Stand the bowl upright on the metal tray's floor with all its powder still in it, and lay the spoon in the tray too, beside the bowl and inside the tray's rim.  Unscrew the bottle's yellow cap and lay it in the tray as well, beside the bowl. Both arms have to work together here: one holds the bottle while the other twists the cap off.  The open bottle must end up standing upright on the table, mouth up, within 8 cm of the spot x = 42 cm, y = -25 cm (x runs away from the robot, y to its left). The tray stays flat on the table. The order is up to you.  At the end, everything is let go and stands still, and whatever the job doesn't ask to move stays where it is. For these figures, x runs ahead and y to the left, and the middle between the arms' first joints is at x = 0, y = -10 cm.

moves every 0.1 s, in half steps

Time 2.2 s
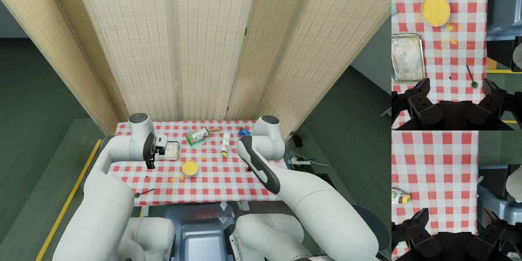C551 R574695351498600495498495400085e575606237 L448690352500600501500501400085e450607232

R499510515503510501500 L492516496500498500460
R496520531503522501500 L484530491498494501460
R491544571508550504500 L466572480497486499460
R485570603508572506500 L447608470496480499460
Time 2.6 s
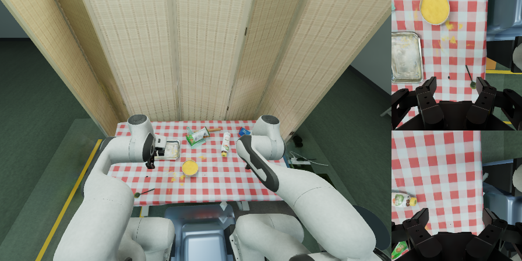C551 R573697356497600499485499401085e575605240 L446694351500600500502500400060e450607233

R482592631509590507500 L434642462493474498463
R481608646508600510500 L425658456494472500472
R478612656508606510500 L423664455492472501481
R478612662508608512500 L423666455492472501490
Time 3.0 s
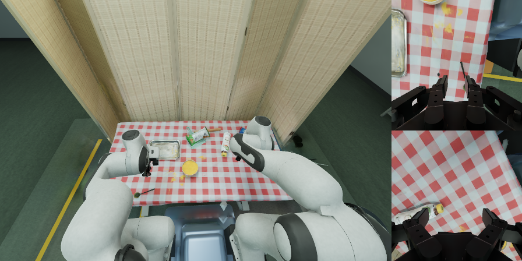C551 R571709375496599510441505420085e572600260 L436714345502600498515498401029e452605238

R477610665508610512500 L425664454492472501500
R475608665511610513500 L425664456491470499500
R476610667511608513500 L427660455489472500500
R481606663510604511500 L428658457489472500500
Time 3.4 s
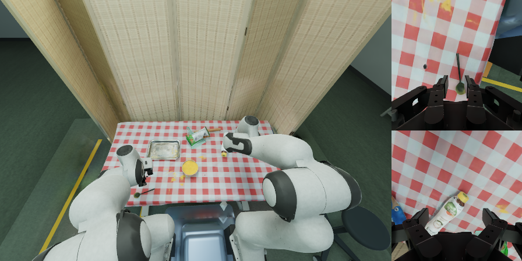C551 R568723397498598519407505463085e573600286 L425736339504600496529495404028e450601252

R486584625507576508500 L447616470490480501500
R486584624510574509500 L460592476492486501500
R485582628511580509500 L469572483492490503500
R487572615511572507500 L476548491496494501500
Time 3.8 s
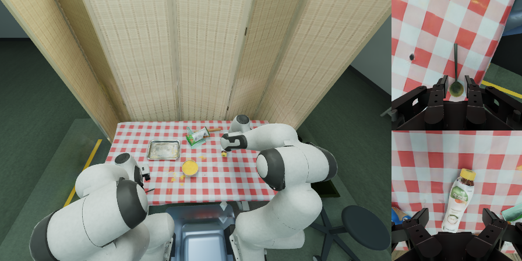C551 R567733413502597523400502502085e575606305 L420748335504600493537492407028e446599267

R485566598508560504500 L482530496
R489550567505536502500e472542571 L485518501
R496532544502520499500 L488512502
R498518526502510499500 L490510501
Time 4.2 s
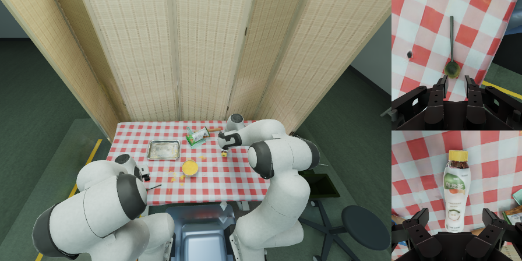C551 R565740422505597524402500521085e573611315 L419750334504600493538492408028e445599271

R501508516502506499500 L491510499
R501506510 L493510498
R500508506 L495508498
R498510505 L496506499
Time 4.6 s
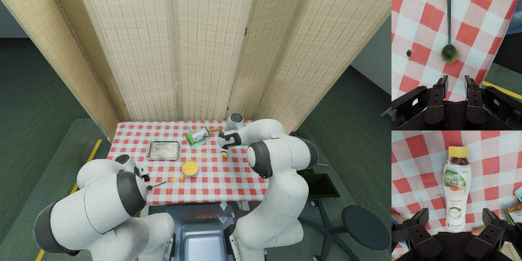C551 R566740423506597525403501522085e572612316 L418751334504600493538492408028e444599273

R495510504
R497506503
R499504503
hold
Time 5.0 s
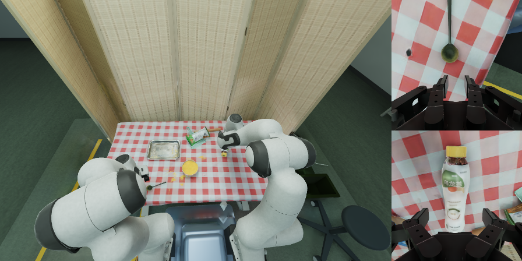C551 R565741423506597525403500523085e571613317 L418752334504600492538491408028e444599274

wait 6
R503510501 L513498506
R503524503 L523498511503500501500
R505554509500502500500 L550500527506500504500
R507582514e472542554 L576500541508500506500
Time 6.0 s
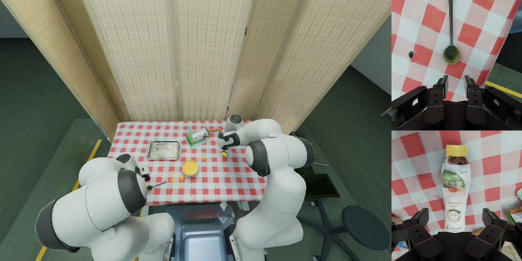C551 R566744424506597525403500524085e571614319 L420751337503600494537493407028e444599274

R507596519e465554563 L597506549510498505500
R504600524 L606512548510496503500
R501588527 L586530536507494502500
R504576528 L565546522504492501500
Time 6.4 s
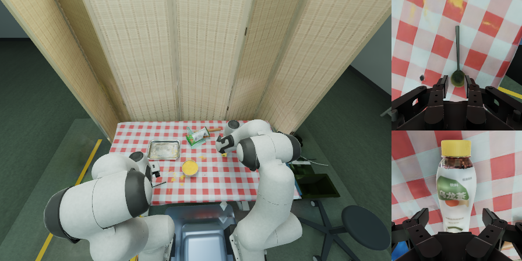C551 R566757425507597525403500525085e567621327 L431752344499600499535500406028e446599277

R507556525e470544540 L539562508502492499500
R505542521e467536528 L525572500499492498500
R501524516 L518572496497492499500
R498512511 L516566497497494499500
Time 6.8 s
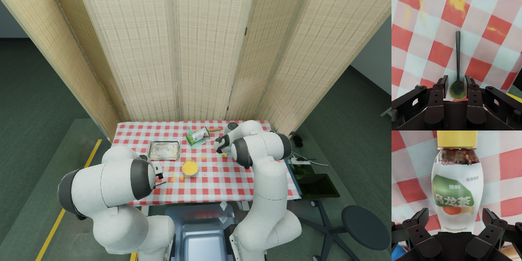C551 R567764428507597525403500526085e564626331 L434760344499600501537501407028e446601288

R499504509 L513552502
R502502506e477506502 L512540504
R503502503e479506501 L509526507
R501504502 L507516508
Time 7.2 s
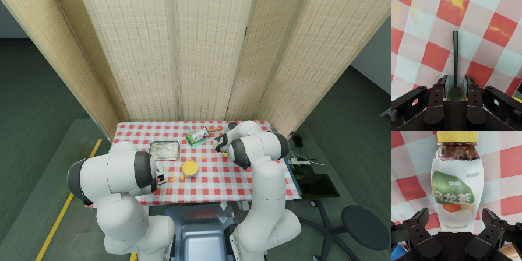C551 R567763428507597525403500525085e562627331 L435765344499600500537500407028e445604296

R496506501 L506510506
R500504500 L506508506
L506508504
L506508504
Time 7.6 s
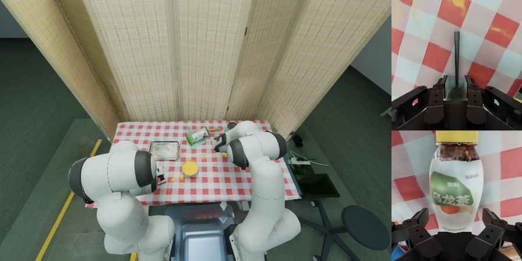C551 R567764429507597525403500524085e561627331 L435765344500600500538500407028e445604297

L505508502
L503506501
hold
hold
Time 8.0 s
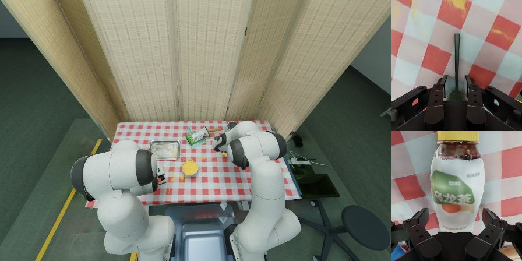C551 R567764429507597525403500524085e561627331 L436766344500600500538500408028e445605298

hold
hold
hold
R499500498500502500460 L500500500500500500472
R499500498500502500460 L500500500500500500472
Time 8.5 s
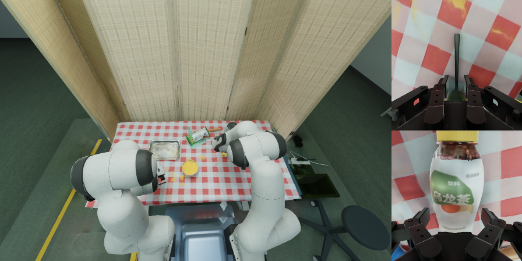C551 R567764429507597525403500524077e561627331 L436766344500600500538500408021e445605298

R499500498500502500460 L500496500500500500475
R499500498500500500460 L498496501500500500484
R499500498500500500460 L497496499500500500493
R499500498498502501460 L499496498500500500494
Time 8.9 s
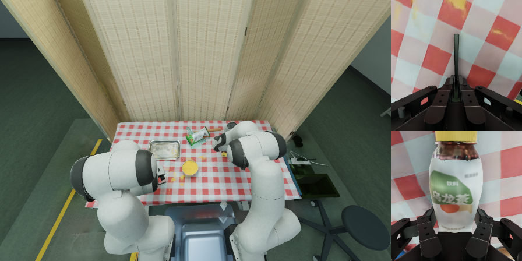C551 R567764429507596525403500524058e560627331 L436766345500600500538500408006e445605298

R499500498498502501460 L499496498500500500494
R499500498498502501460 L499496498500500500494
L499496498
L499496498
L499496498
L499496498
R499486498 L499484498
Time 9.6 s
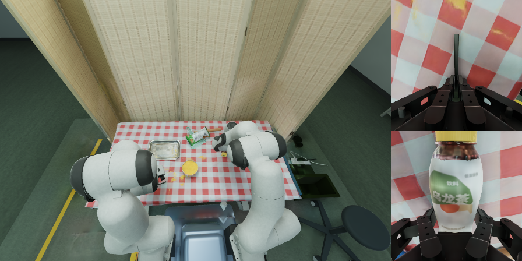C551 R567764429507597525403500524057e560627331 L436766345500600500538500408006e445604297

R499472498 L499472498
R501436497 L499446498
R501402497 L501422496
R501390502 L504418494
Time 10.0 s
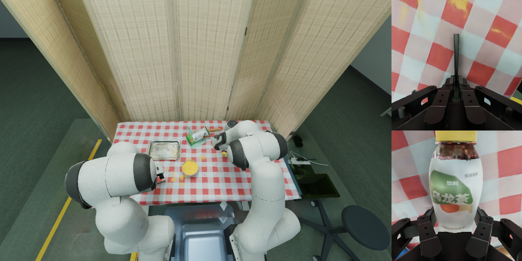C551 R567760428507597523403501526057e560625329 L434761345500600500538500407006e446603292

R499388503504496501490e495444438 L508422493
R499416498506496500490e496456451 L511444488
R498444494504496501490 L511466482
R497468491504494501490 L510482480
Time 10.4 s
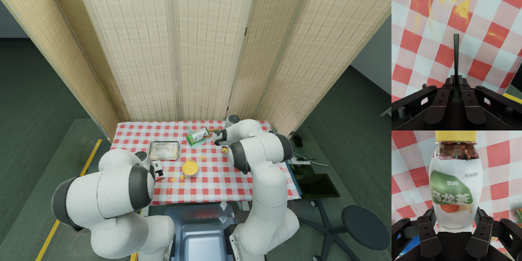C551 R566750429507597523404501526057e559621324 L435753347500600501537501407006e447600281

R501478491503494501490 L508492480
R504478494504494501490 L509494482
R504476499504494501490 L506494487
R503476501504496501490 L506494492
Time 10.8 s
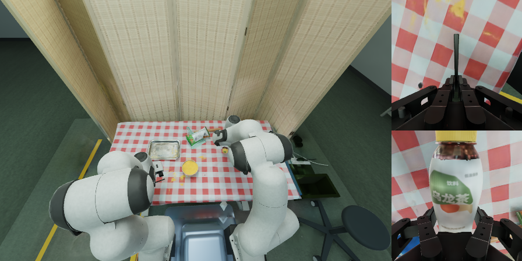C551 R567750428507597523403501525057e559620323 L435753345500600500538500408006e447600279

R501478502 L503496497
R498486501
R497496499
hold
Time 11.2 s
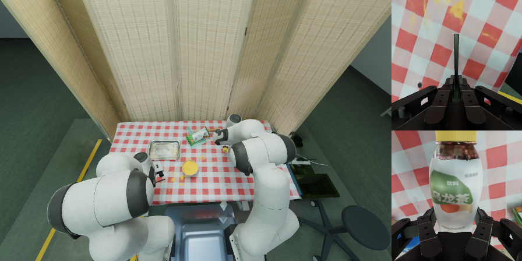C551 R567747428506597524403500524057e560618322 L436752344500600500538500408006e447599277

R501506502
R501506504
R502504506
R503504508
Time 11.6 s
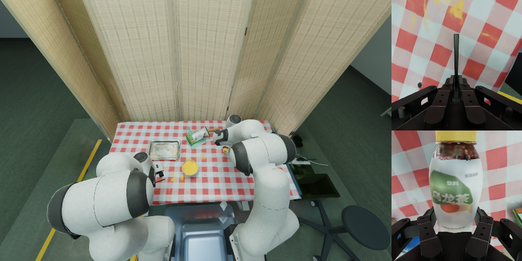C551 R567747428506597525403500524057e560618322 L436752344500600500538500408006e447599277

R502504506
R502504506
R502504506
R499504504
R497500499498504505490 L496500518500492500494
R493494492493506509490 L493496534500484500494
R485482476482516521490 L487490579500462500494
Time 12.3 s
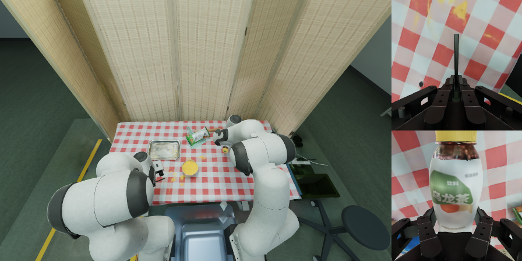C551 R567748428505597524404498527057e560618322 L435752346500600501543501410006e447599278

R477470457471524533490 L479484617497444499494
R468452439459532548490 L476482650497430499494
R462432426455538558490 L474486670497422499494
R458420421452540563490 L475496678497418497494
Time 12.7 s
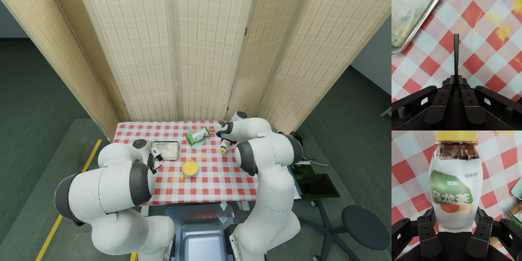C551 R563745419487599507412485546057e565616320 L431746364499600502570502429006e446601286

R457416418450542564490 L478508679497416497494
R453420415448542565490 L480522681496414495494
R451424413448544565490 L481532682496414495494
R448438410446546565490 L482542680496416495494
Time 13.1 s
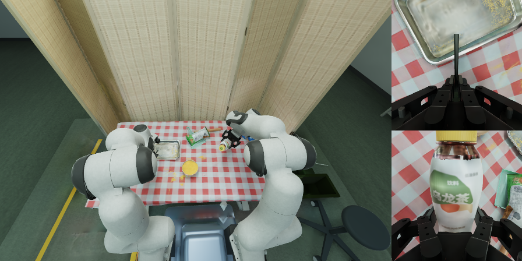C551 R559737410460591492429474565057e570613316 L427746385498600501591502459006e445605300

R445446409445546566490 L481546678496418495494
R445460403445546566490e527496493 L484556649499434496494
R445472396444546564490e525498498 L489564620499448496494
R446482394442546565490 L496572580499468496494
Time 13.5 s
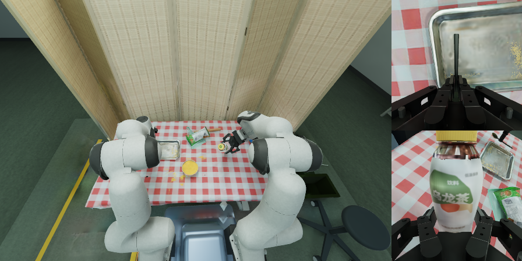C551 R552733398431571486456474586057e575612316 L424751405498600500600502493006e445615316

R446488394442546565490 L500574549499480496494
R451492401444544564490 L504564530499490496494
R455494408448540563490 L504554524501492497494
R462502426457532553490 L505538526505494496494
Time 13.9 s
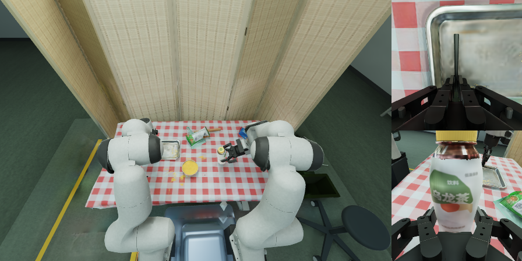C551 R546736385411545491483487598057e578614319 L423761408499600497600501500006e444622324

R467508442466524543490 L505528526507496495494
R475514464477514531490 L507516525507496495494
R478516478487506524490 L506510523505498496494
R480508490492500520490 L506506523506498498494
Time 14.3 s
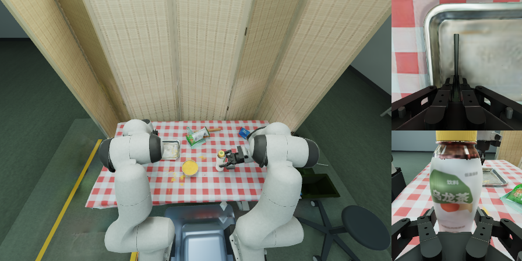C551 R544742378406533497496499600057e579618324 L423764409499600497600501501006e444623326

R481504494495498517490 L506504523506498498494
R483506493496496514490 L506504523506498498494
R483508493496496512490 L505504521505498496494
R483508493496496512490e497520522 L504506518505498496494
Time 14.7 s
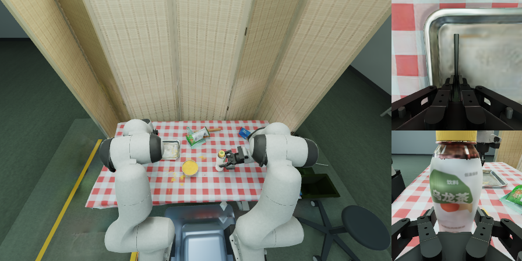C551 R544742378405531497497499600057e580619325 L423764410499600498600501502006e444624327

R483508493495496510490e497520522 L505506513
R482508491495496510490 L503504508
R484508491496496508490 L503502503
R484508491496496508490
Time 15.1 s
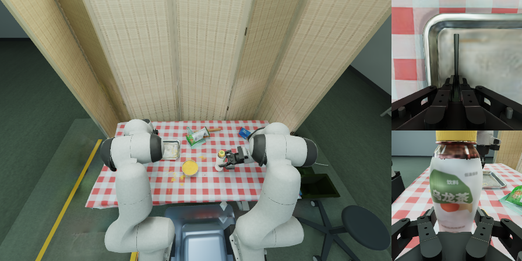C551 R544742379404529497497499600057e580620326 L424765412500600499600500502006e444625327

R486508490496496508490
R488508489498496505490
R493508492
R495506493
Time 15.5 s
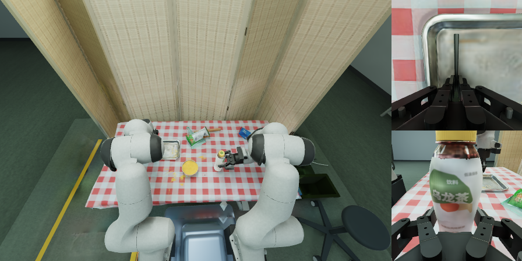C551 R542742378403525496496499600057e580622327 L424765412500600500600500502006e444625328

R498506494
R498506494
R498506494
R498506494
R498506494
R498506494
R500506494
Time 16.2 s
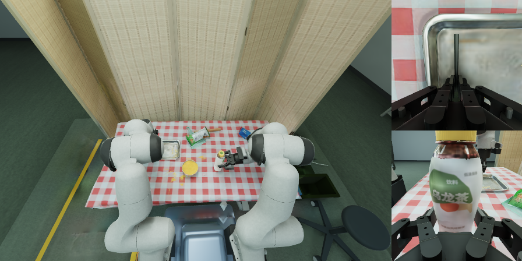C551 R542742378403525496495499600057e579622328 L424765412501600500600499502006e444625327

R500506494
R500506494
R500506494
R500506494 L501496497500500500514
R500506494 L499496498500500500512
R501506496 L499496498500500500512
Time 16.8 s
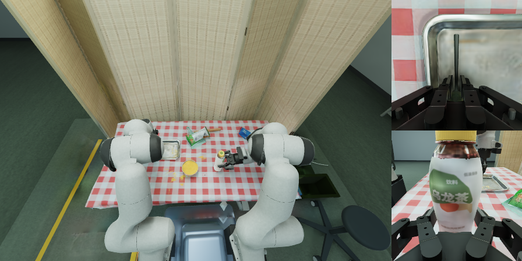C551 R542742378403525496495500600057e579622328 L424765412501600500600499502014e444625327

R501506496
R501506496
R501506496 L501500496
R501506496 L501502496
R501506496 L501502496
R501506496 L501502496
R501506496
R501506496
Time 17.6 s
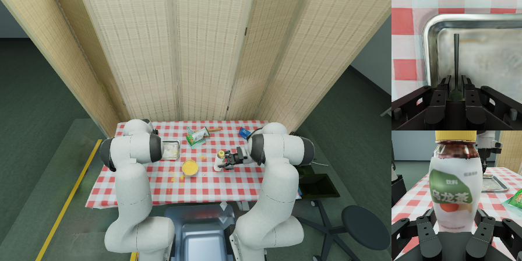C551 R542742378403525496495500600057e579622328 L424764412501600500600499502018e444625327

R501506496 L500484500
R501506496 L500470500
R501506496 L505436496
R501506496 L511408490
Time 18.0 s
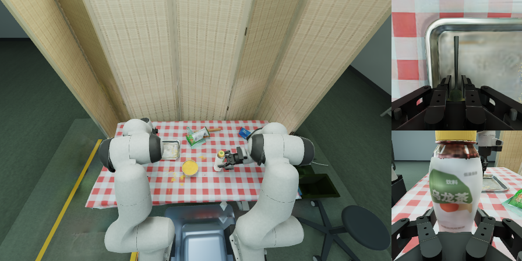C551 R542742378403525495495500600057e579622328 L424760412501600501600499502018e444622325

R501506496 L539398467497506499500
R501506496 L569398449497508497500
R501506496 L604416422496514495500
R501506496 L630432404495516493500
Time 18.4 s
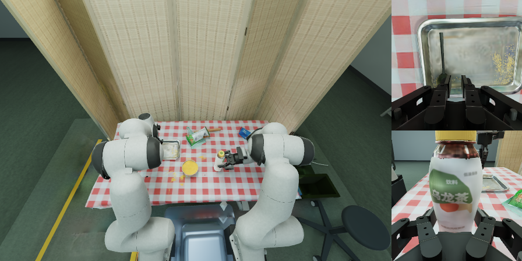C551 R542742378403525495495500600057e579622328 L434747408504600501600496497018e447614315

R501506496 L643450393495516491500
R501506496 L647458387494516489500
R501506496 L647474387496514489500
R502506495 L645488388496512489500
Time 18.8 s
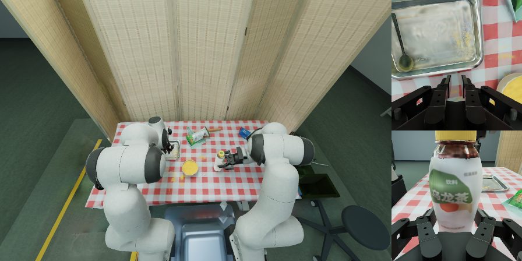C551 R542742378403525495495500600057e579622328 L456742393510600498599490487018e451607303

R502506495 L639500395498512488500
R502506495 L633506401500512489500
R502506495 L605508423502510493500
R502506495 L578506443502508495500
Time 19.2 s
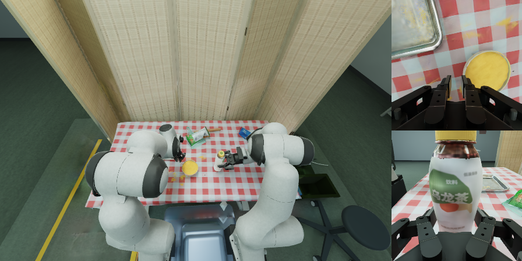C551 R542742378403525495495500600057e579622328 L476743379515599495597484480018e454604295

R502506495 L541502471
R502506495 L518500490
R502506495 L505498502
R502506495 L502498506
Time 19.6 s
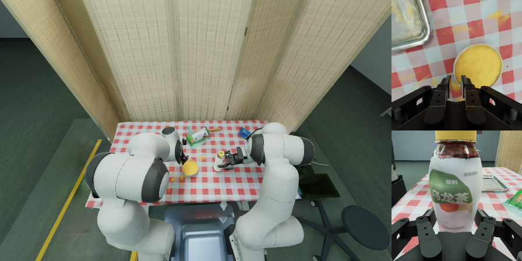C551 R542742378403525495495500600057e579622328 L480743375516599495596484479018e455603293

R502506495 L502498506
R502506495 L502498506
R502506495 L502500506
R502506495
R502506495
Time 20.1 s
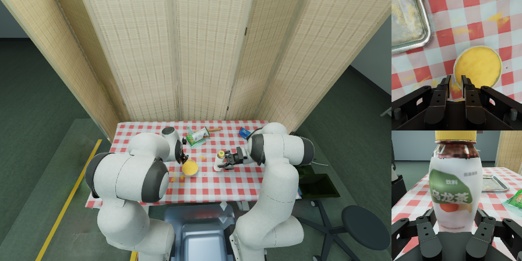C551 R542742378403525495495500600057e579622328 L480743376516599496596484479018e455603293

R502506495
R502506495
R502506495
R502506495
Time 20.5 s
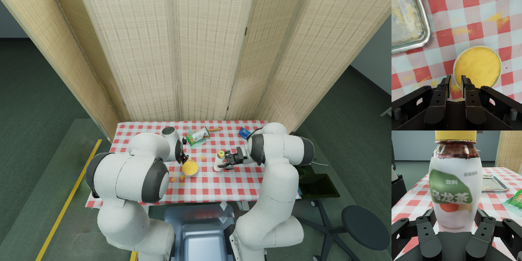C551 R542742378403525495495500600057e579622328 L480743376516599497596484479018e455603293

R502506495 L500508500
R502506495 L500516500
R502506495 L498534501
R502506495 L499550503
R502506495 L501558504
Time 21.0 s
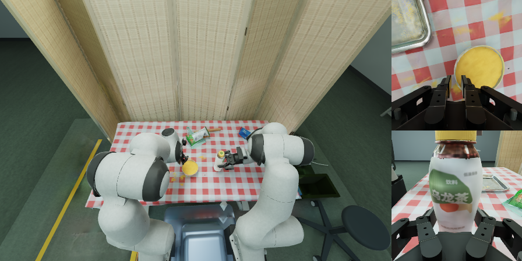C551 R542742378403525495495500600057e579622328 L479745376516599497596484479018e456603295

R502506495 L503560503
R502506495 L506554504
R502506495 L508546506
R502506495 L509536507
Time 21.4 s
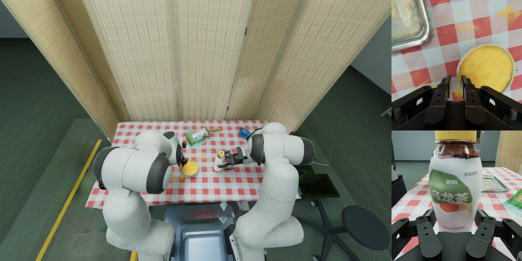C551 R542742378403525495495500600057e579622328 L479752375516599497597484479018e457605300

R502506495 L511528509
R502506495 L511520509
R502506495 L510514511
R502506495 L510510511
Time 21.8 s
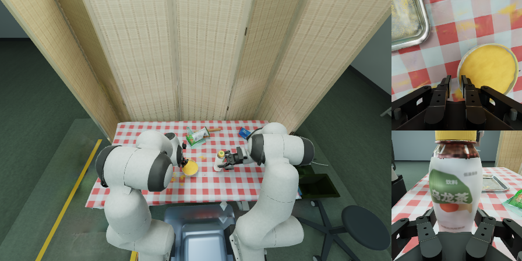C551 R542742378403525495495500600057e579622328 L479754375515599497597484479018e457606301

R502506495 L510510511
R502506495 L510510511
R502506495 L510510509
R502506495 L505508509
R502506495 L502506506
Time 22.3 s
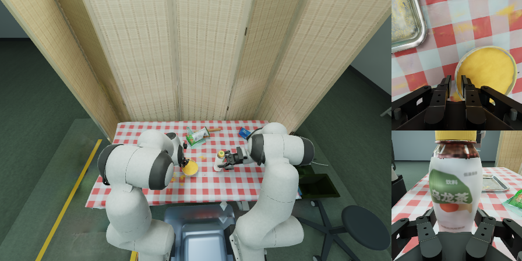C551 R542742378403525495495500600057e579622328 L481755376516599497596484479018e457607303

R502506495 L498502505
R502506495 L496498501
R502506495 L496498499
R502506495 L497496499
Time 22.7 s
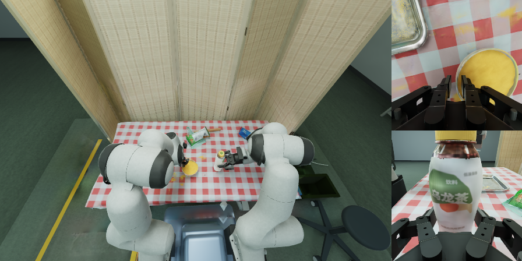C551 R542742378403525495495500600057e579622328 L480755377516599496596484479018e457607304

R502506495 L499496498
R502506495 L501496497
R502506495 L501496497
R502506495 L499496498
R502506495 L499496496
R502506495 L499496496
R502506495 L499496496500500500482
R502506495 L499496496500500500482
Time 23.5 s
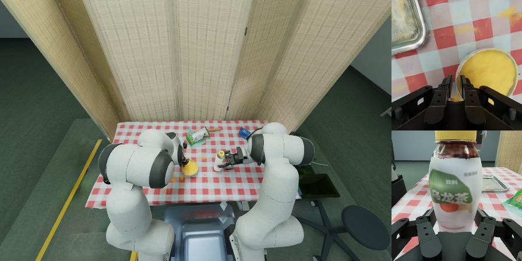C551 R542742378403525495495500600057e579622328 L480755377516599496596484479011e457607304

R502506495 L499496496500500500485
R502506495 L499498496500500500494
R502506495 L499498496500500500495
R502506495 L499498496500500500495
R502506495 L499498496500500500495
R502506495 L499498496
R502506495 L499498496
R502506495
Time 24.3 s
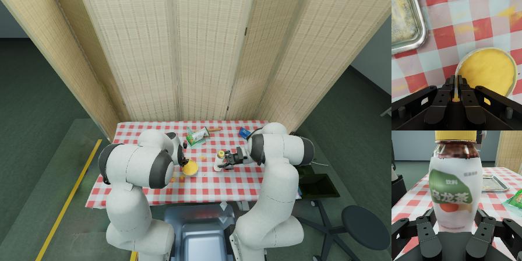C551 R542742378403525495495500600057e579622328 L480755376516599496596484479005e457607304

R502506495
R502506495 L500492500
R502506495 L498486501
R502506495 L501468502
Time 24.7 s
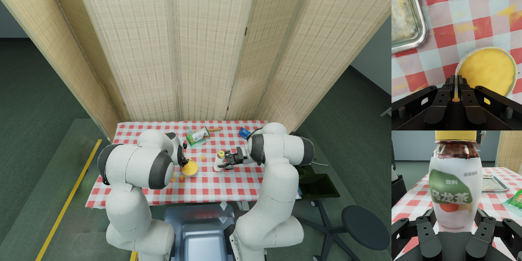C551 R542742378403525495495500600057e579622328 L480755376516599497596484479005e457607303

R502506495 L501452502
R502506495 L499438503
R502506495 L499430503
R502506495 L496440501
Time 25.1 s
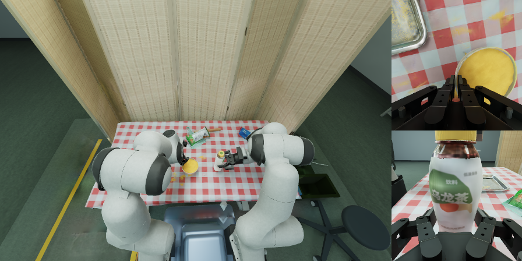C551 R542742378403525495495500600057e579622328 L481748376517598497596482478005e456605298

R502506495 L496452499
R502506495 L495470498
R502506495 L495484498
R502506495 L495492498
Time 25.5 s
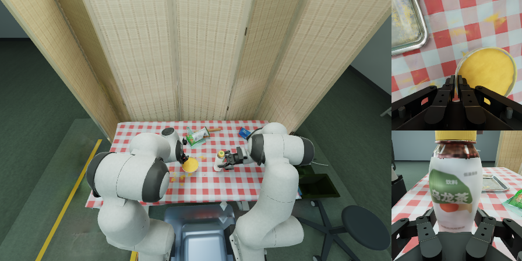C551 R542742378403525495495500600057e579622328 L481743376518598497596482478005e456603294

R502506495 L496496499
R502506495 L496496501
R502506495 L497494503
R502506495 L499494504
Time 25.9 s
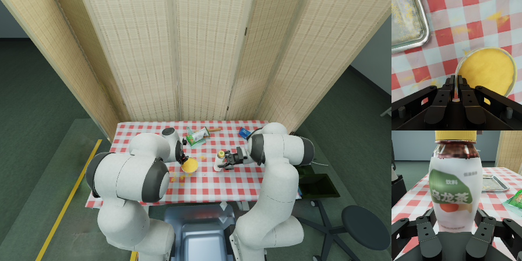C551 R542742378403525495495500600057e579622328 L480743376516599497596484479005e455603293

R502506495 L502494506
R502506495 L504496505
R502506495 L504498505
R502506495 L504500505
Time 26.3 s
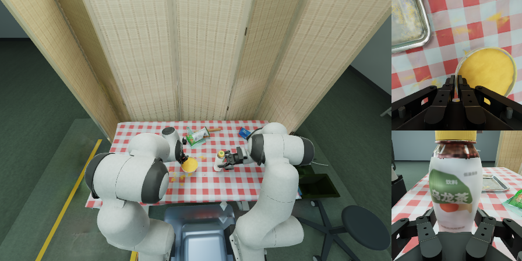C551 R542742378403525495495500600057e579622328 L480742376516599497596484479005e455603293

R502506495 L503502503
R502506495 L503502503
R502506495 L503504501
R502506495 L501504502
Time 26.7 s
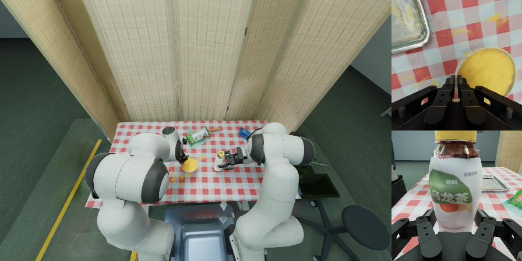C551 R542742378403525495495500600057e579622328 L480742376516599497596484479005e455603293

R502506495 L501504502
R502506495 L501504502
R502506495 L501504502
R502506495 L501504502
R502506495 L501504502
R502506495 L501504502
R502506495
R502506495
R502506495
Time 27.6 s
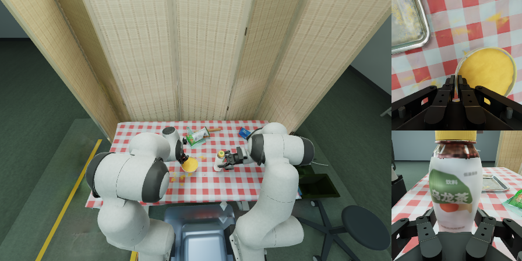C551 R542742378403525495495500600057e579622328 L480743376516599496596484479005e455603293

R502506495 L494500506
R502506495 L488498513
R502506495 L472498529
R502506495 L458498542
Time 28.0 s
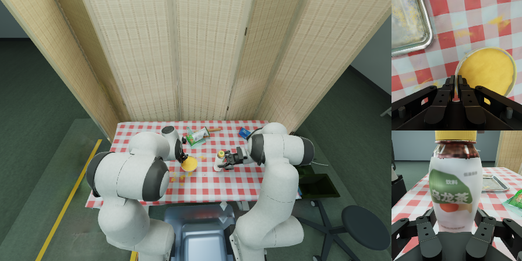C551 R542742378403525495495500600057e579622328 L479742378516599497597484480005e455603295

R502506495 L439498561
R502506495 L425500577
R502506495 L416502586
R502506495 L411502592
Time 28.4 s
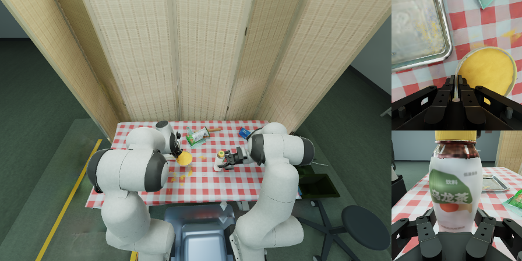C551 R542742378403525495495500600057e579622328 L468742389516599497597484481005e453605300

R502506495 L414504593
R502506495 L416504593497506499495
R502506495 L418504594499506498495
R502506495 L418502594499506498495
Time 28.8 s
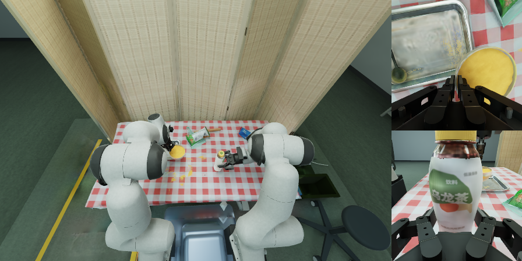C551 R542742378403525495495500600057e579622328 L455741402516599497597484482005e451610308

R502506495 L421504591499506498495
R502506495 L423506590499506498495
R502506495 L436516577499506498495
R502506495 L445524568499506498495
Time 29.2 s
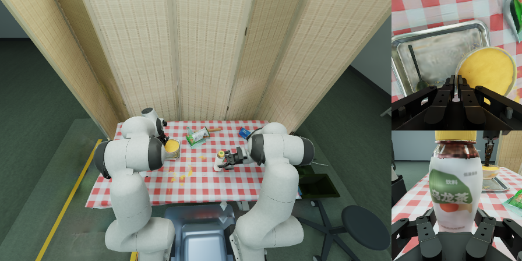C551 R542742378403525495495500600057e579622328 L444742413515599497597484482005e448615317

R502506495 L465538546499506498495
R502506495 L479546531499506498495
R502506495 L491548518499506498495
R502506495 L496544512499506498495
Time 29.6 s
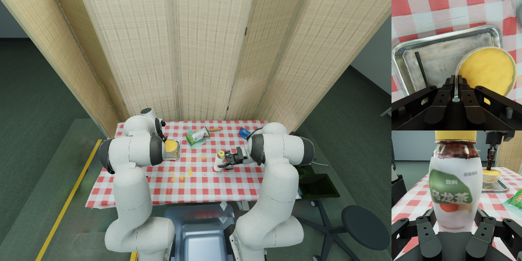C551 R542742378403525495495500600057e579622328 L441749417515599495597484482005e447620323

R502506495 L498534511501506497495
R502506495 L498526511503506497495
R502506495 L498516513506504498495
R502506495 L498510513508504497495
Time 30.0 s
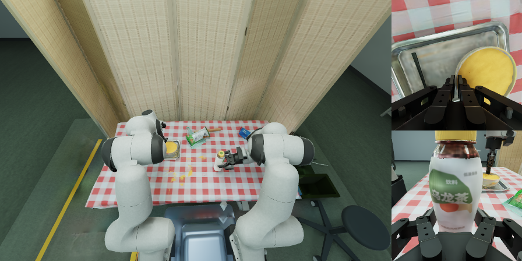C551 R542742378403525495495500600057e579622328 L441753417515599494597484481005e447623325

R502506495 L500504511508504497495
R502506495 L500500511507504495495
R502506495 L501498510505504496495
R502506495 L501498510505504496495
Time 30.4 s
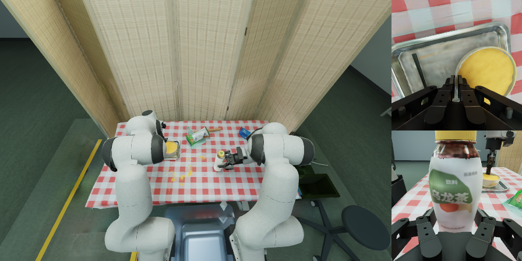C551 R542742378403525495495500600057e579622328 L440754417515599494597485481005e447623326

R502506495 L501498508505502496495
R502506495 L501498508505502496495
R502506495 L502500506
R502506495
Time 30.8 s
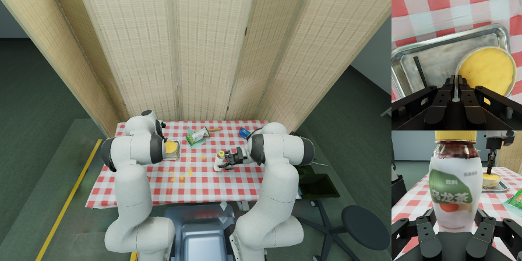C551 R542742378403525495495500600057e579622328 L440753418515599496596484479005e446623326

R502506495
R502506495
R502506495
R502506495
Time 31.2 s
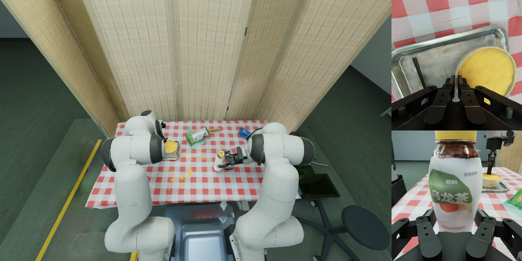C551 R542742378403525495495500600057e579622328 L441754419516599496596483479005e446623326

R502506495
R502506495
R502506495
R502506495 L499500498500500500514
R502506495 L499500498500500500514
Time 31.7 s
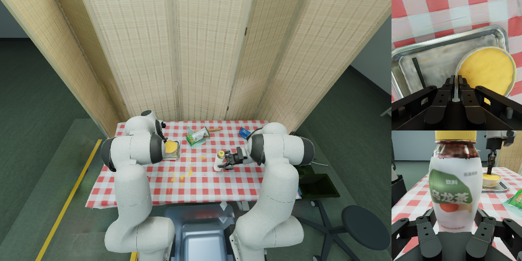C551 R542742378403525495495500600057e579622328 L441754419516599496596483479010e446623326

R502506495 L499500498500500500513
R502506495 L499500496500500500505
R502506495
R502506495
R502506495
R502506495
R502506495
R502506495
R502506495
R502506495 L497488497
R502506495 L497478497
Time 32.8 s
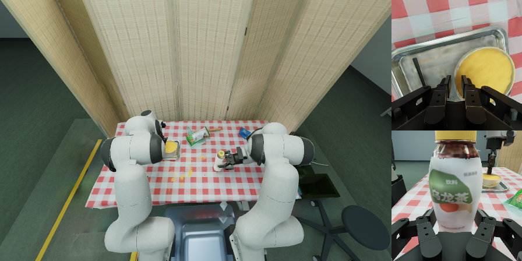C551 R542742378403525495495500600057e579622328 L440753419517599497596483479019e446623325

R502506495 L497450497
R502506495 L496424495499502503500
R502506495 L526406478499512503540
R502506495 L555396464499522504540
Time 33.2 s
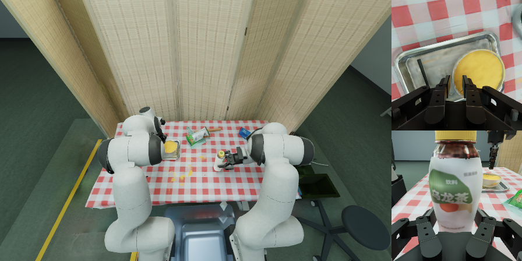C551 R542742378403525495495500600057e579622328 L441744420517599499596483477025e446619322

R502506495 L599398444499536509540
R502506495 L634404428500546511540
R502506495 L653410417500552513534
R502506495 L658412413502554512526
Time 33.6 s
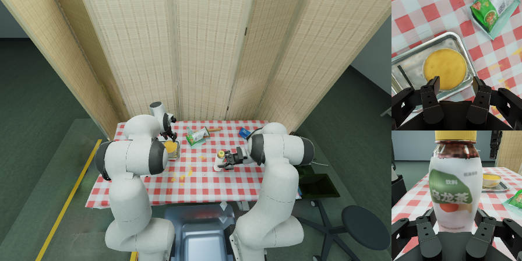C551 R542742378403525495495500600057e579622328 L462730414514599498589487457059e452611311

R502506495 L651414411503554514518
R502504495 L642414415503554514509
R502504495 L636414417503554514500
R502504495 L635414419503554516500
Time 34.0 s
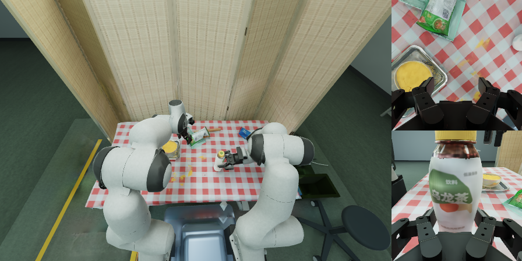C551 R542743378403525495495500600057e579622328 L487718403510600498574491434072e456605299

R502504495 L634414424503554516500
R502504495 L635414426505554515500
R502504495 L634420430505554515500
R502504495 L634426434505554515500
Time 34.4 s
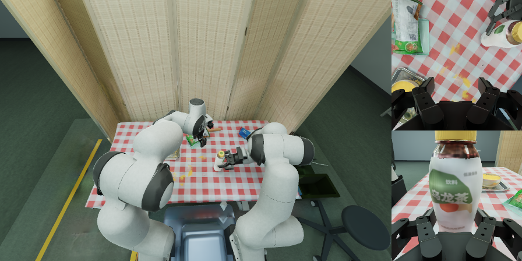C551 R542743378403525495495500600057e579622328 L511706392505600499553497415072e460603291

R502504495 L632446441503558514500
R502504495 L632464448502560512500
R502504495 L626486454501560510500
R502504495 L623502459499560509500
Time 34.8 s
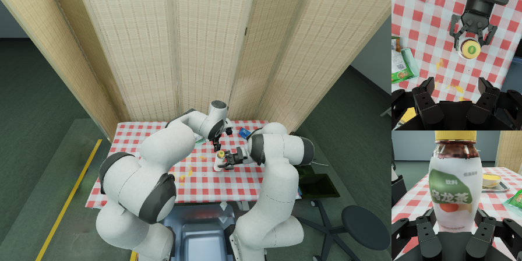C551 R542743378403525495495500600057e579622328 L532699381503600501525500403072e463602288

R502504495 L599524474499550509500
R502504495 L578542488499538509500
R502504495 L544560504498522507500
R502504495 L520568516500512506500
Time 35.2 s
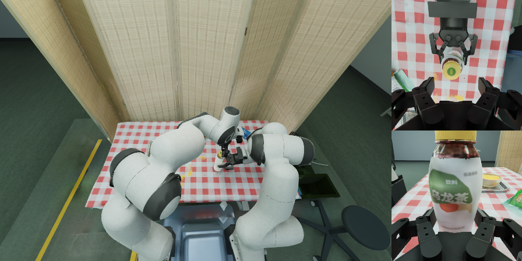C551 R542743378403525495495500600057e579622328 L543704376502600499507499400072e467604291

R502504495 L508568523501506504500
R502504495 L503562522502504506500
R502504495 L500550519
R502504495 L499536515
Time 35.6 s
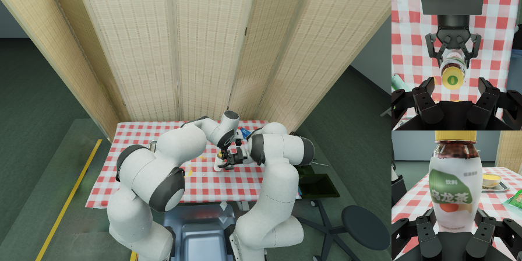C551 R542743378403525495495500600057e579622328 L544712377502600498505498400072e469606295

R502504495 L498522513
R502504495 L498512513
R502504495 L498508513
R502504495 L498508513
R502504495 L498508511
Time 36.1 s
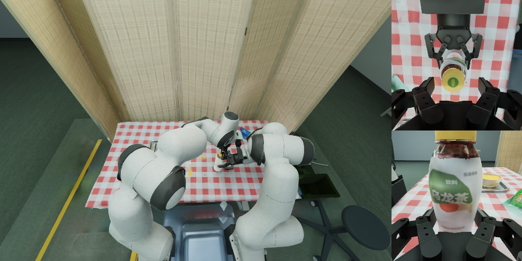C551 R542743378403525495495500600057e579622328 L544714377501600498505498400072e469606296

R502504495 L498508511
R502504495 L500506511
R502504495 L501506508
R502504495 L502504506
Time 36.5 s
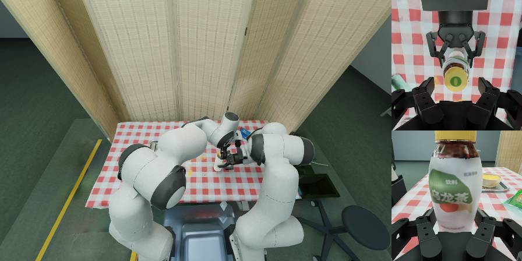C551 R542743378403525495495500600057e579622328 L544715378500600500503500400072e469606297

R502504495 L503500503
R502504495 L505498502
R502504495 L505496502
R502504495 L505496502
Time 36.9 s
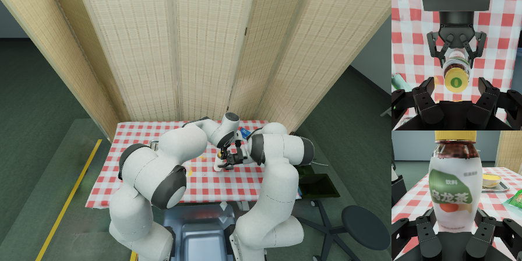C551 R542743378403525495495500600057e579622328 L544715379500600500505500400072e469607297

R502504495
R502504495
R502504495
R502504495
R502504495
R502504495
R502504495
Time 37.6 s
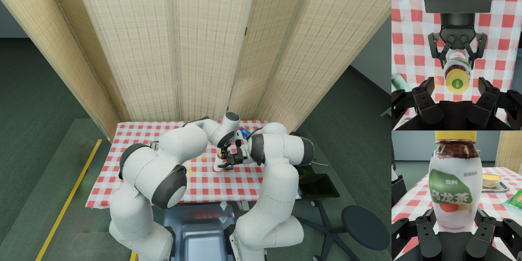C551 R542743378403525495495500600057e579622328 L545715379500600500505500400072e470607297

R502504495 L497498497500500500460
R502504495 L497498497500500500460
R502504495 L497498497500500500460
R502504495 L497498497500500500460
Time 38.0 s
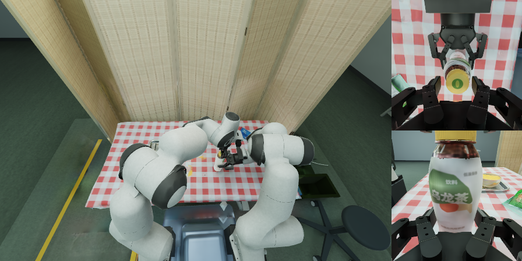C551 R542743378403525495495500600057e579622328 L545715379500600500505500400047e470607297

R502504495 L497498497500500500460
R502504495 L497500497500500500460
R502504495 L498500501499500498464
R502504495 L498500501499500498464
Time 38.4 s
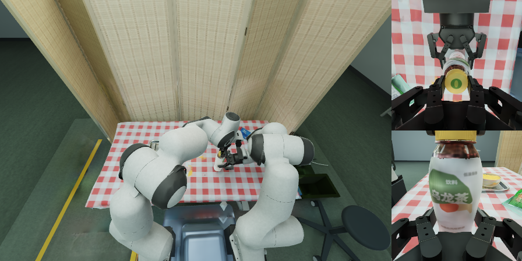C551 R542743378403525495495500600057e579622328 L545715379499600500505500400036e470607297

R502504495 L498500501499500498464
R502504495
R502504495
R502504495
R502504495
R502504495 L498500501499478498490
R502504495 L498500501500458500490
R502504495 L498500501500420500490
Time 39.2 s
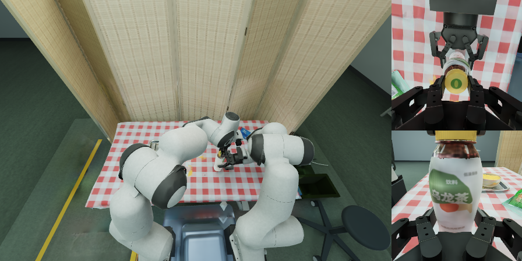C551 R542742378403525495495500600057e579622328 L544715379500600500517500401036e470607297

R502504495 L497500499500390500490
R502506495 L497500499500370500490
R502504495 L497500499501362502490
R502504495 L498498501501360502490
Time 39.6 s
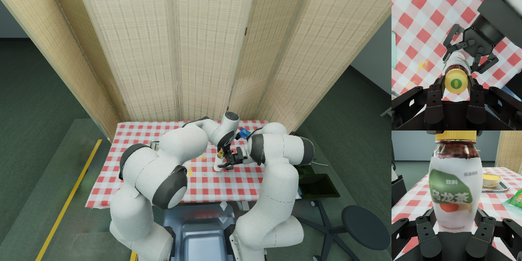C551 R542743378403525495495500600057e579622328 L544715379500600499572499430036e470607297

R502504495 L498496501501358502490
R502504495 L497494499501358502490
R502504495 L498490501501356502490
R502504495 L498488501501356502490
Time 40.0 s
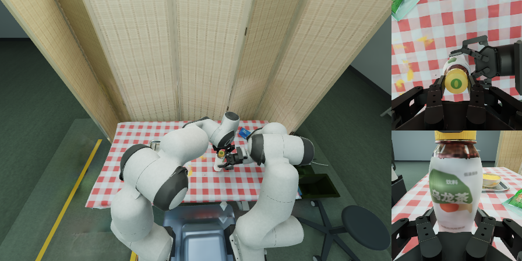C551 R542743378403525495495500600057e579622328 L544715378500600499600500496036e471607296

R502504495 L498484501501356502490
R502504495 L498488501501370502490
R502504495 L498490501501382502490
R502504495 L500480500501422502490
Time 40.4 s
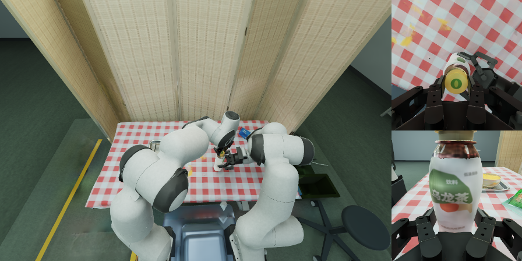C551 R542743378403525495495500600057e579622328 L544713378500600500583500556036e471606295

R502504495 L498468501500454500490
R502504495 L498456501500478500490
R502504495 L498450501500488500490
R502504495 L499460498501494502490
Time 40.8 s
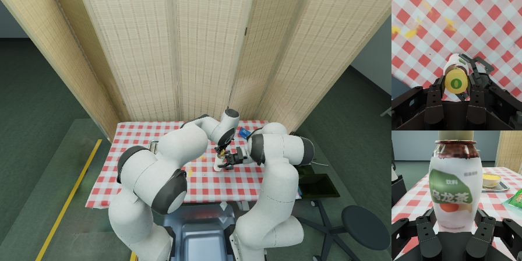C551 R542743378403525495495500600057e579622328 L544709379501600501574499567036e470605294

R502504495 L504472492
R502504495 L507486489
R502504495 L509494489
R502504495 L509496489
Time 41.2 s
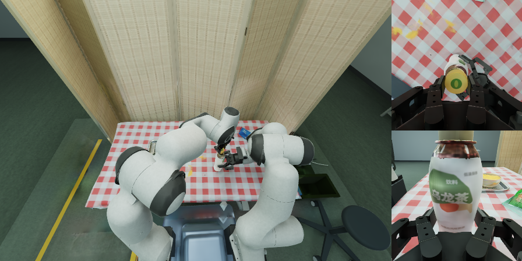C551 R542743378403525495495500600057e579622328 L543707380501600501574499567036e469605293

R502504495 L509496489
R502504495 L509496490
R502504495 L507496495
R502504495 L502498499
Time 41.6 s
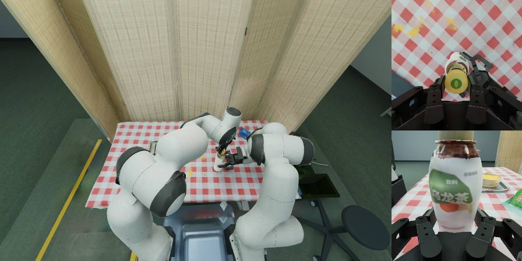C551 R542743378403525495495500600057e579622328 L545706378500600500573500568036e469605293

R502504495
R502504495 L497500503
R502504495
R502504495
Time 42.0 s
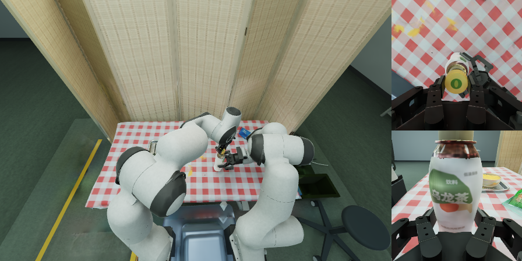C551 R542743378403525495495500600057e579622328 L544706378500600500573500568036e469605293

R502504495
R502504495
R502504495499500496528 L483500506500496500490
R502504495499500496528 L465498514500492500490
R502504495499500498528 L418496531500482500490
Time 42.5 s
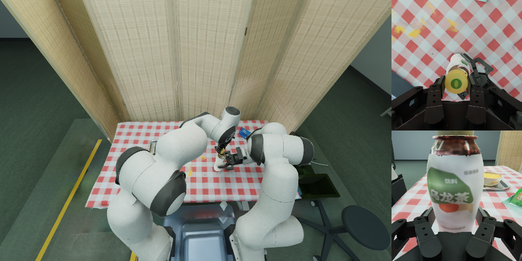C551 R542744377404526495495501600069e579622328 L542706380500600500572500570036e469605293

R503498497500500500521 L377494541500474500490
R505488502501500502511 L341504549500468500490
R506482506 L320518548499464498490
R515480507 L314536543499462498490
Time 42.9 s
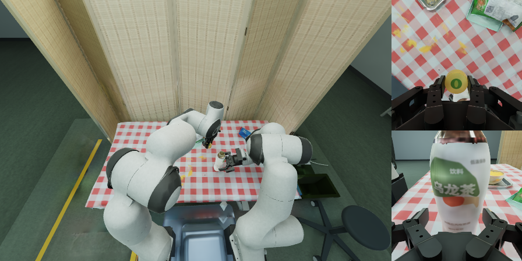C551 R541745376404527495495501600085e579623329 L520707389498600499559502580036e464604293

R526478508 L318552542501464496490
R552476509 L325562544502464495490
R574474506 L330568546504466494490
R597464506 L333570550504466494490
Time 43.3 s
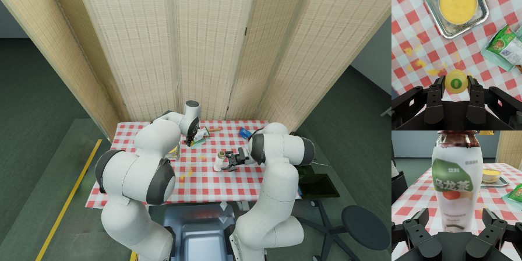C551 R547744378404528495495500600085e581622328 L492715397497600498542503591036e459604295

R608452505 L335572555504466494490
R614438505 L336574559504466494490
R614428505 L336578563504466494490
R592432504e522490484 L336578565504466494490
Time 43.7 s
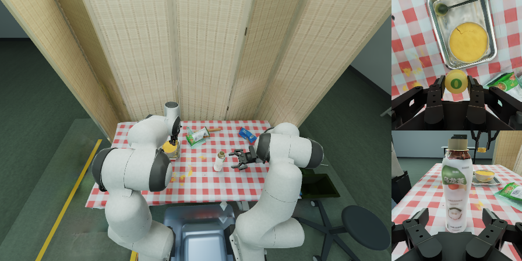C551 R564738378404528497496498600085e586622327 L465724405498600498523502597036e456606301

R571438503495498504500e512492487 L334578570504466494490
R539456501494496502500 L340578575504466494490
R514472497494496502500 L345578577503468497490
R501482496492496503500 L380590569503476497490
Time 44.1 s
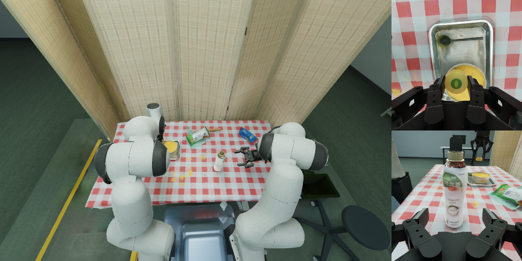C551 R571734380404528498497497600085e588621325 L442732411499600498506502600036e453610310

R495486493493496505500 L413600560504482499490
R497486492493496505500 L458614544506492498490
R500486494493496505500 L487624530
R501488496494496502500 L503618520
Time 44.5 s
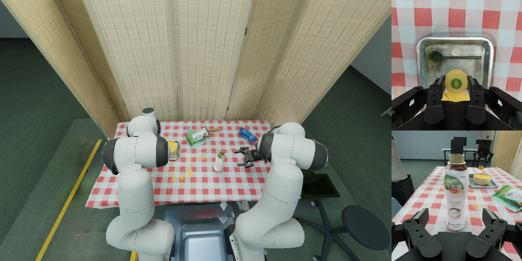C551 R570733379404526496496499600085e588621325 L432748416498600498498502600036e452619321

R502492499e486504507 L506610517
Re484504508 L504590518
L500572517505502496490
R499506503 L498552518505502496490
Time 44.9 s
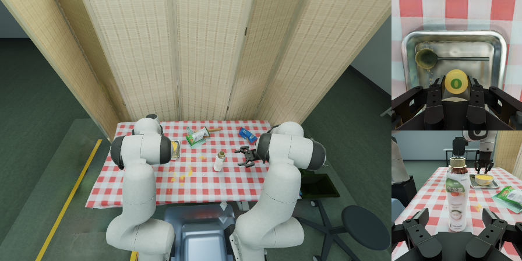C551 R571731378404527494494501600085e586621325 L433760416498600497498503600036e453625328

R501508502 L495538517505502496490
R503508501 L495524517507502495490
R503504503 L497516516507502495490
R501502504 L496512514507500495490
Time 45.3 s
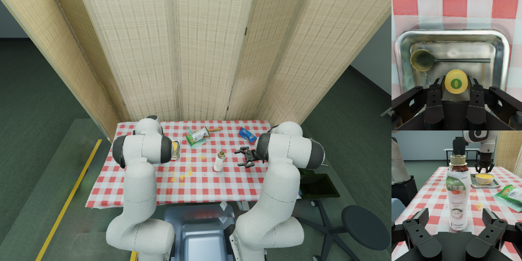C551 R571732378404527494494502600085e586621326 L433763417498600497498503600036e453627329

R499498504 L498510513507500495490
R498498505 L498510511505500496490
R498498505 L498512511505502496490
R497498503 L496512508
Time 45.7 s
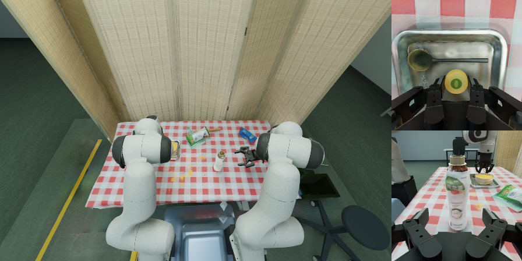C551 R571732379404527494494501600085e586621326 L433763418499600499498501600036e452627330

L498510505
L499506503
hold
L503498501
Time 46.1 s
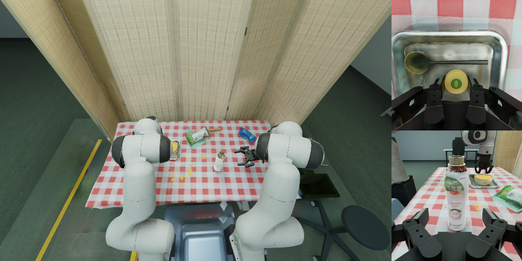C551 R571732379404526494494501600085e586621326 L432765418500600499499501600036e452628330

hold
hold
hold
hold
L500498500500500500516
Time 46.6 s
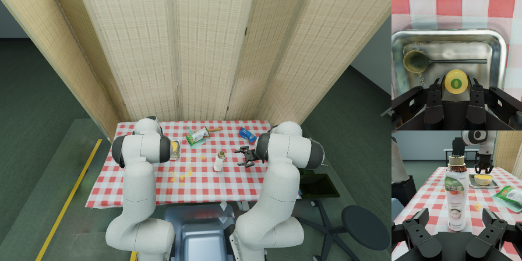C551 R571732379404526494494500600085e586621326 L432764418500600500499500600036e452628330

L500498500500500500516
L500498500500500500516
L499498498500500500511
L499500498
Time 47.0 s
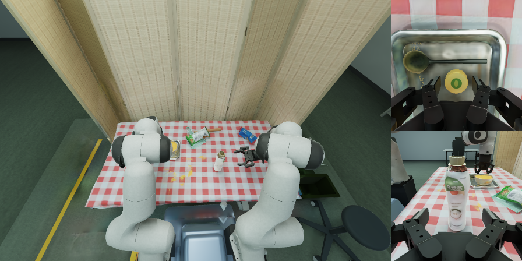C551 R571732379404526494494501600085e586621326 L432764418500600500499500600052e452628330

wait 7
L499486498
L499474498
L499442498
L499412498
L502382495
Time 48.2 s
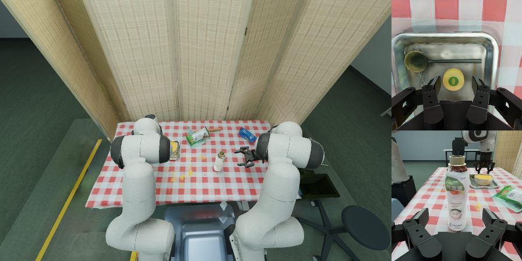C551 R571732379404526494494501600085e586621326 L432759420500600501498499600052e452625328

L504366488
L505362483
L502368480
L500394477495500504500
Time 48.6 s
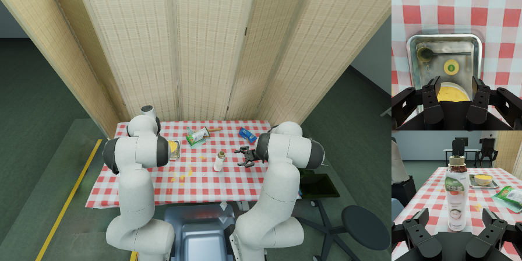C551 R571732379404526495494500600085e586621326 L433743421502600502499498600052e452618321

L498420477495498504500
L498454477493496505500
L498478475493496505500
L498490477493496505500
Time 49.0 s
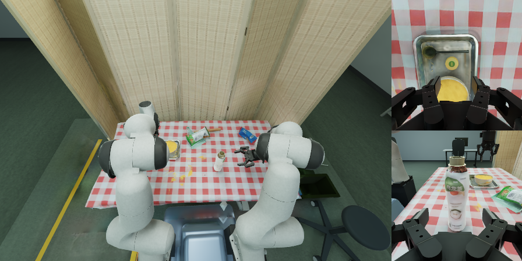C551 R571732379404526495494500600085e586621326 L433734421503600503500497600052e451615317

L497494478493496505500
L497494478494496506500
L497494480494496506500
L498494482495496504500
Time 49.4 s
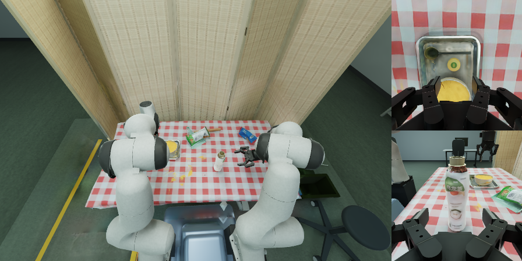C551 R571732379404526495494500600085e586621326 L432734420501600501499499600052e451615317

L502492487
L500492489
L498494494
L499498496
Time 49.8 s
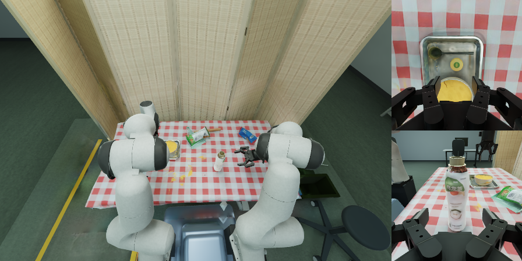C551 R571732379404526495494500600085e586621326 L432733418500600500498500600052e452614315

hold
hold
hold
L501502504
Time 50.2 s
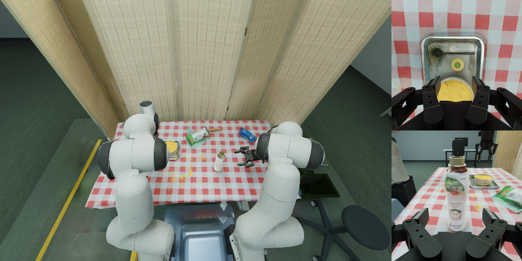C551 R571732379404526495494500600085e586621326 L432733418500600500498500600052e451614315

L501502504
L501502504
L499502504
L499500504
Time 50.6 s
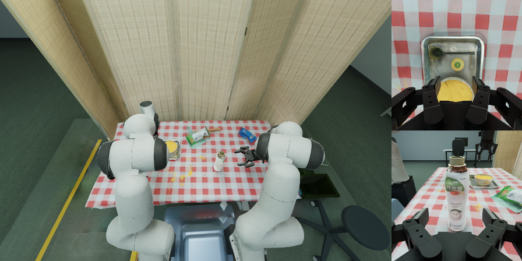C551 R571732379404526495494500600085e586621326 L432733418500600500498500600052e452614315

L499502504
L499500504
L499502504
L499502504
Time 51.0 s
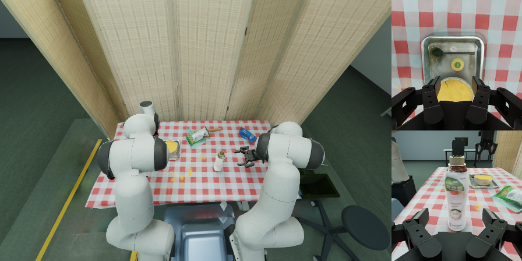C551 R571732379404526495495500600085e586621326 L432733418500600500498500600052e452614315

L499500504
L499502504
L499502504
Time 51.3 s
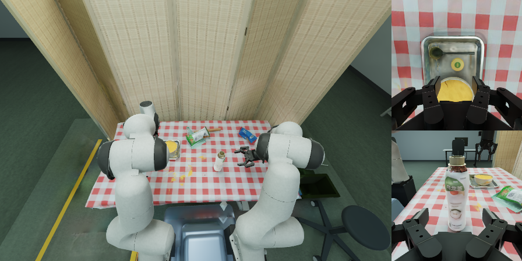C551 R571732379404526495495500600085e586621326 L432733418500600500498500600052e452614315

L499500504
L499500504
L499500504
L499502504
done
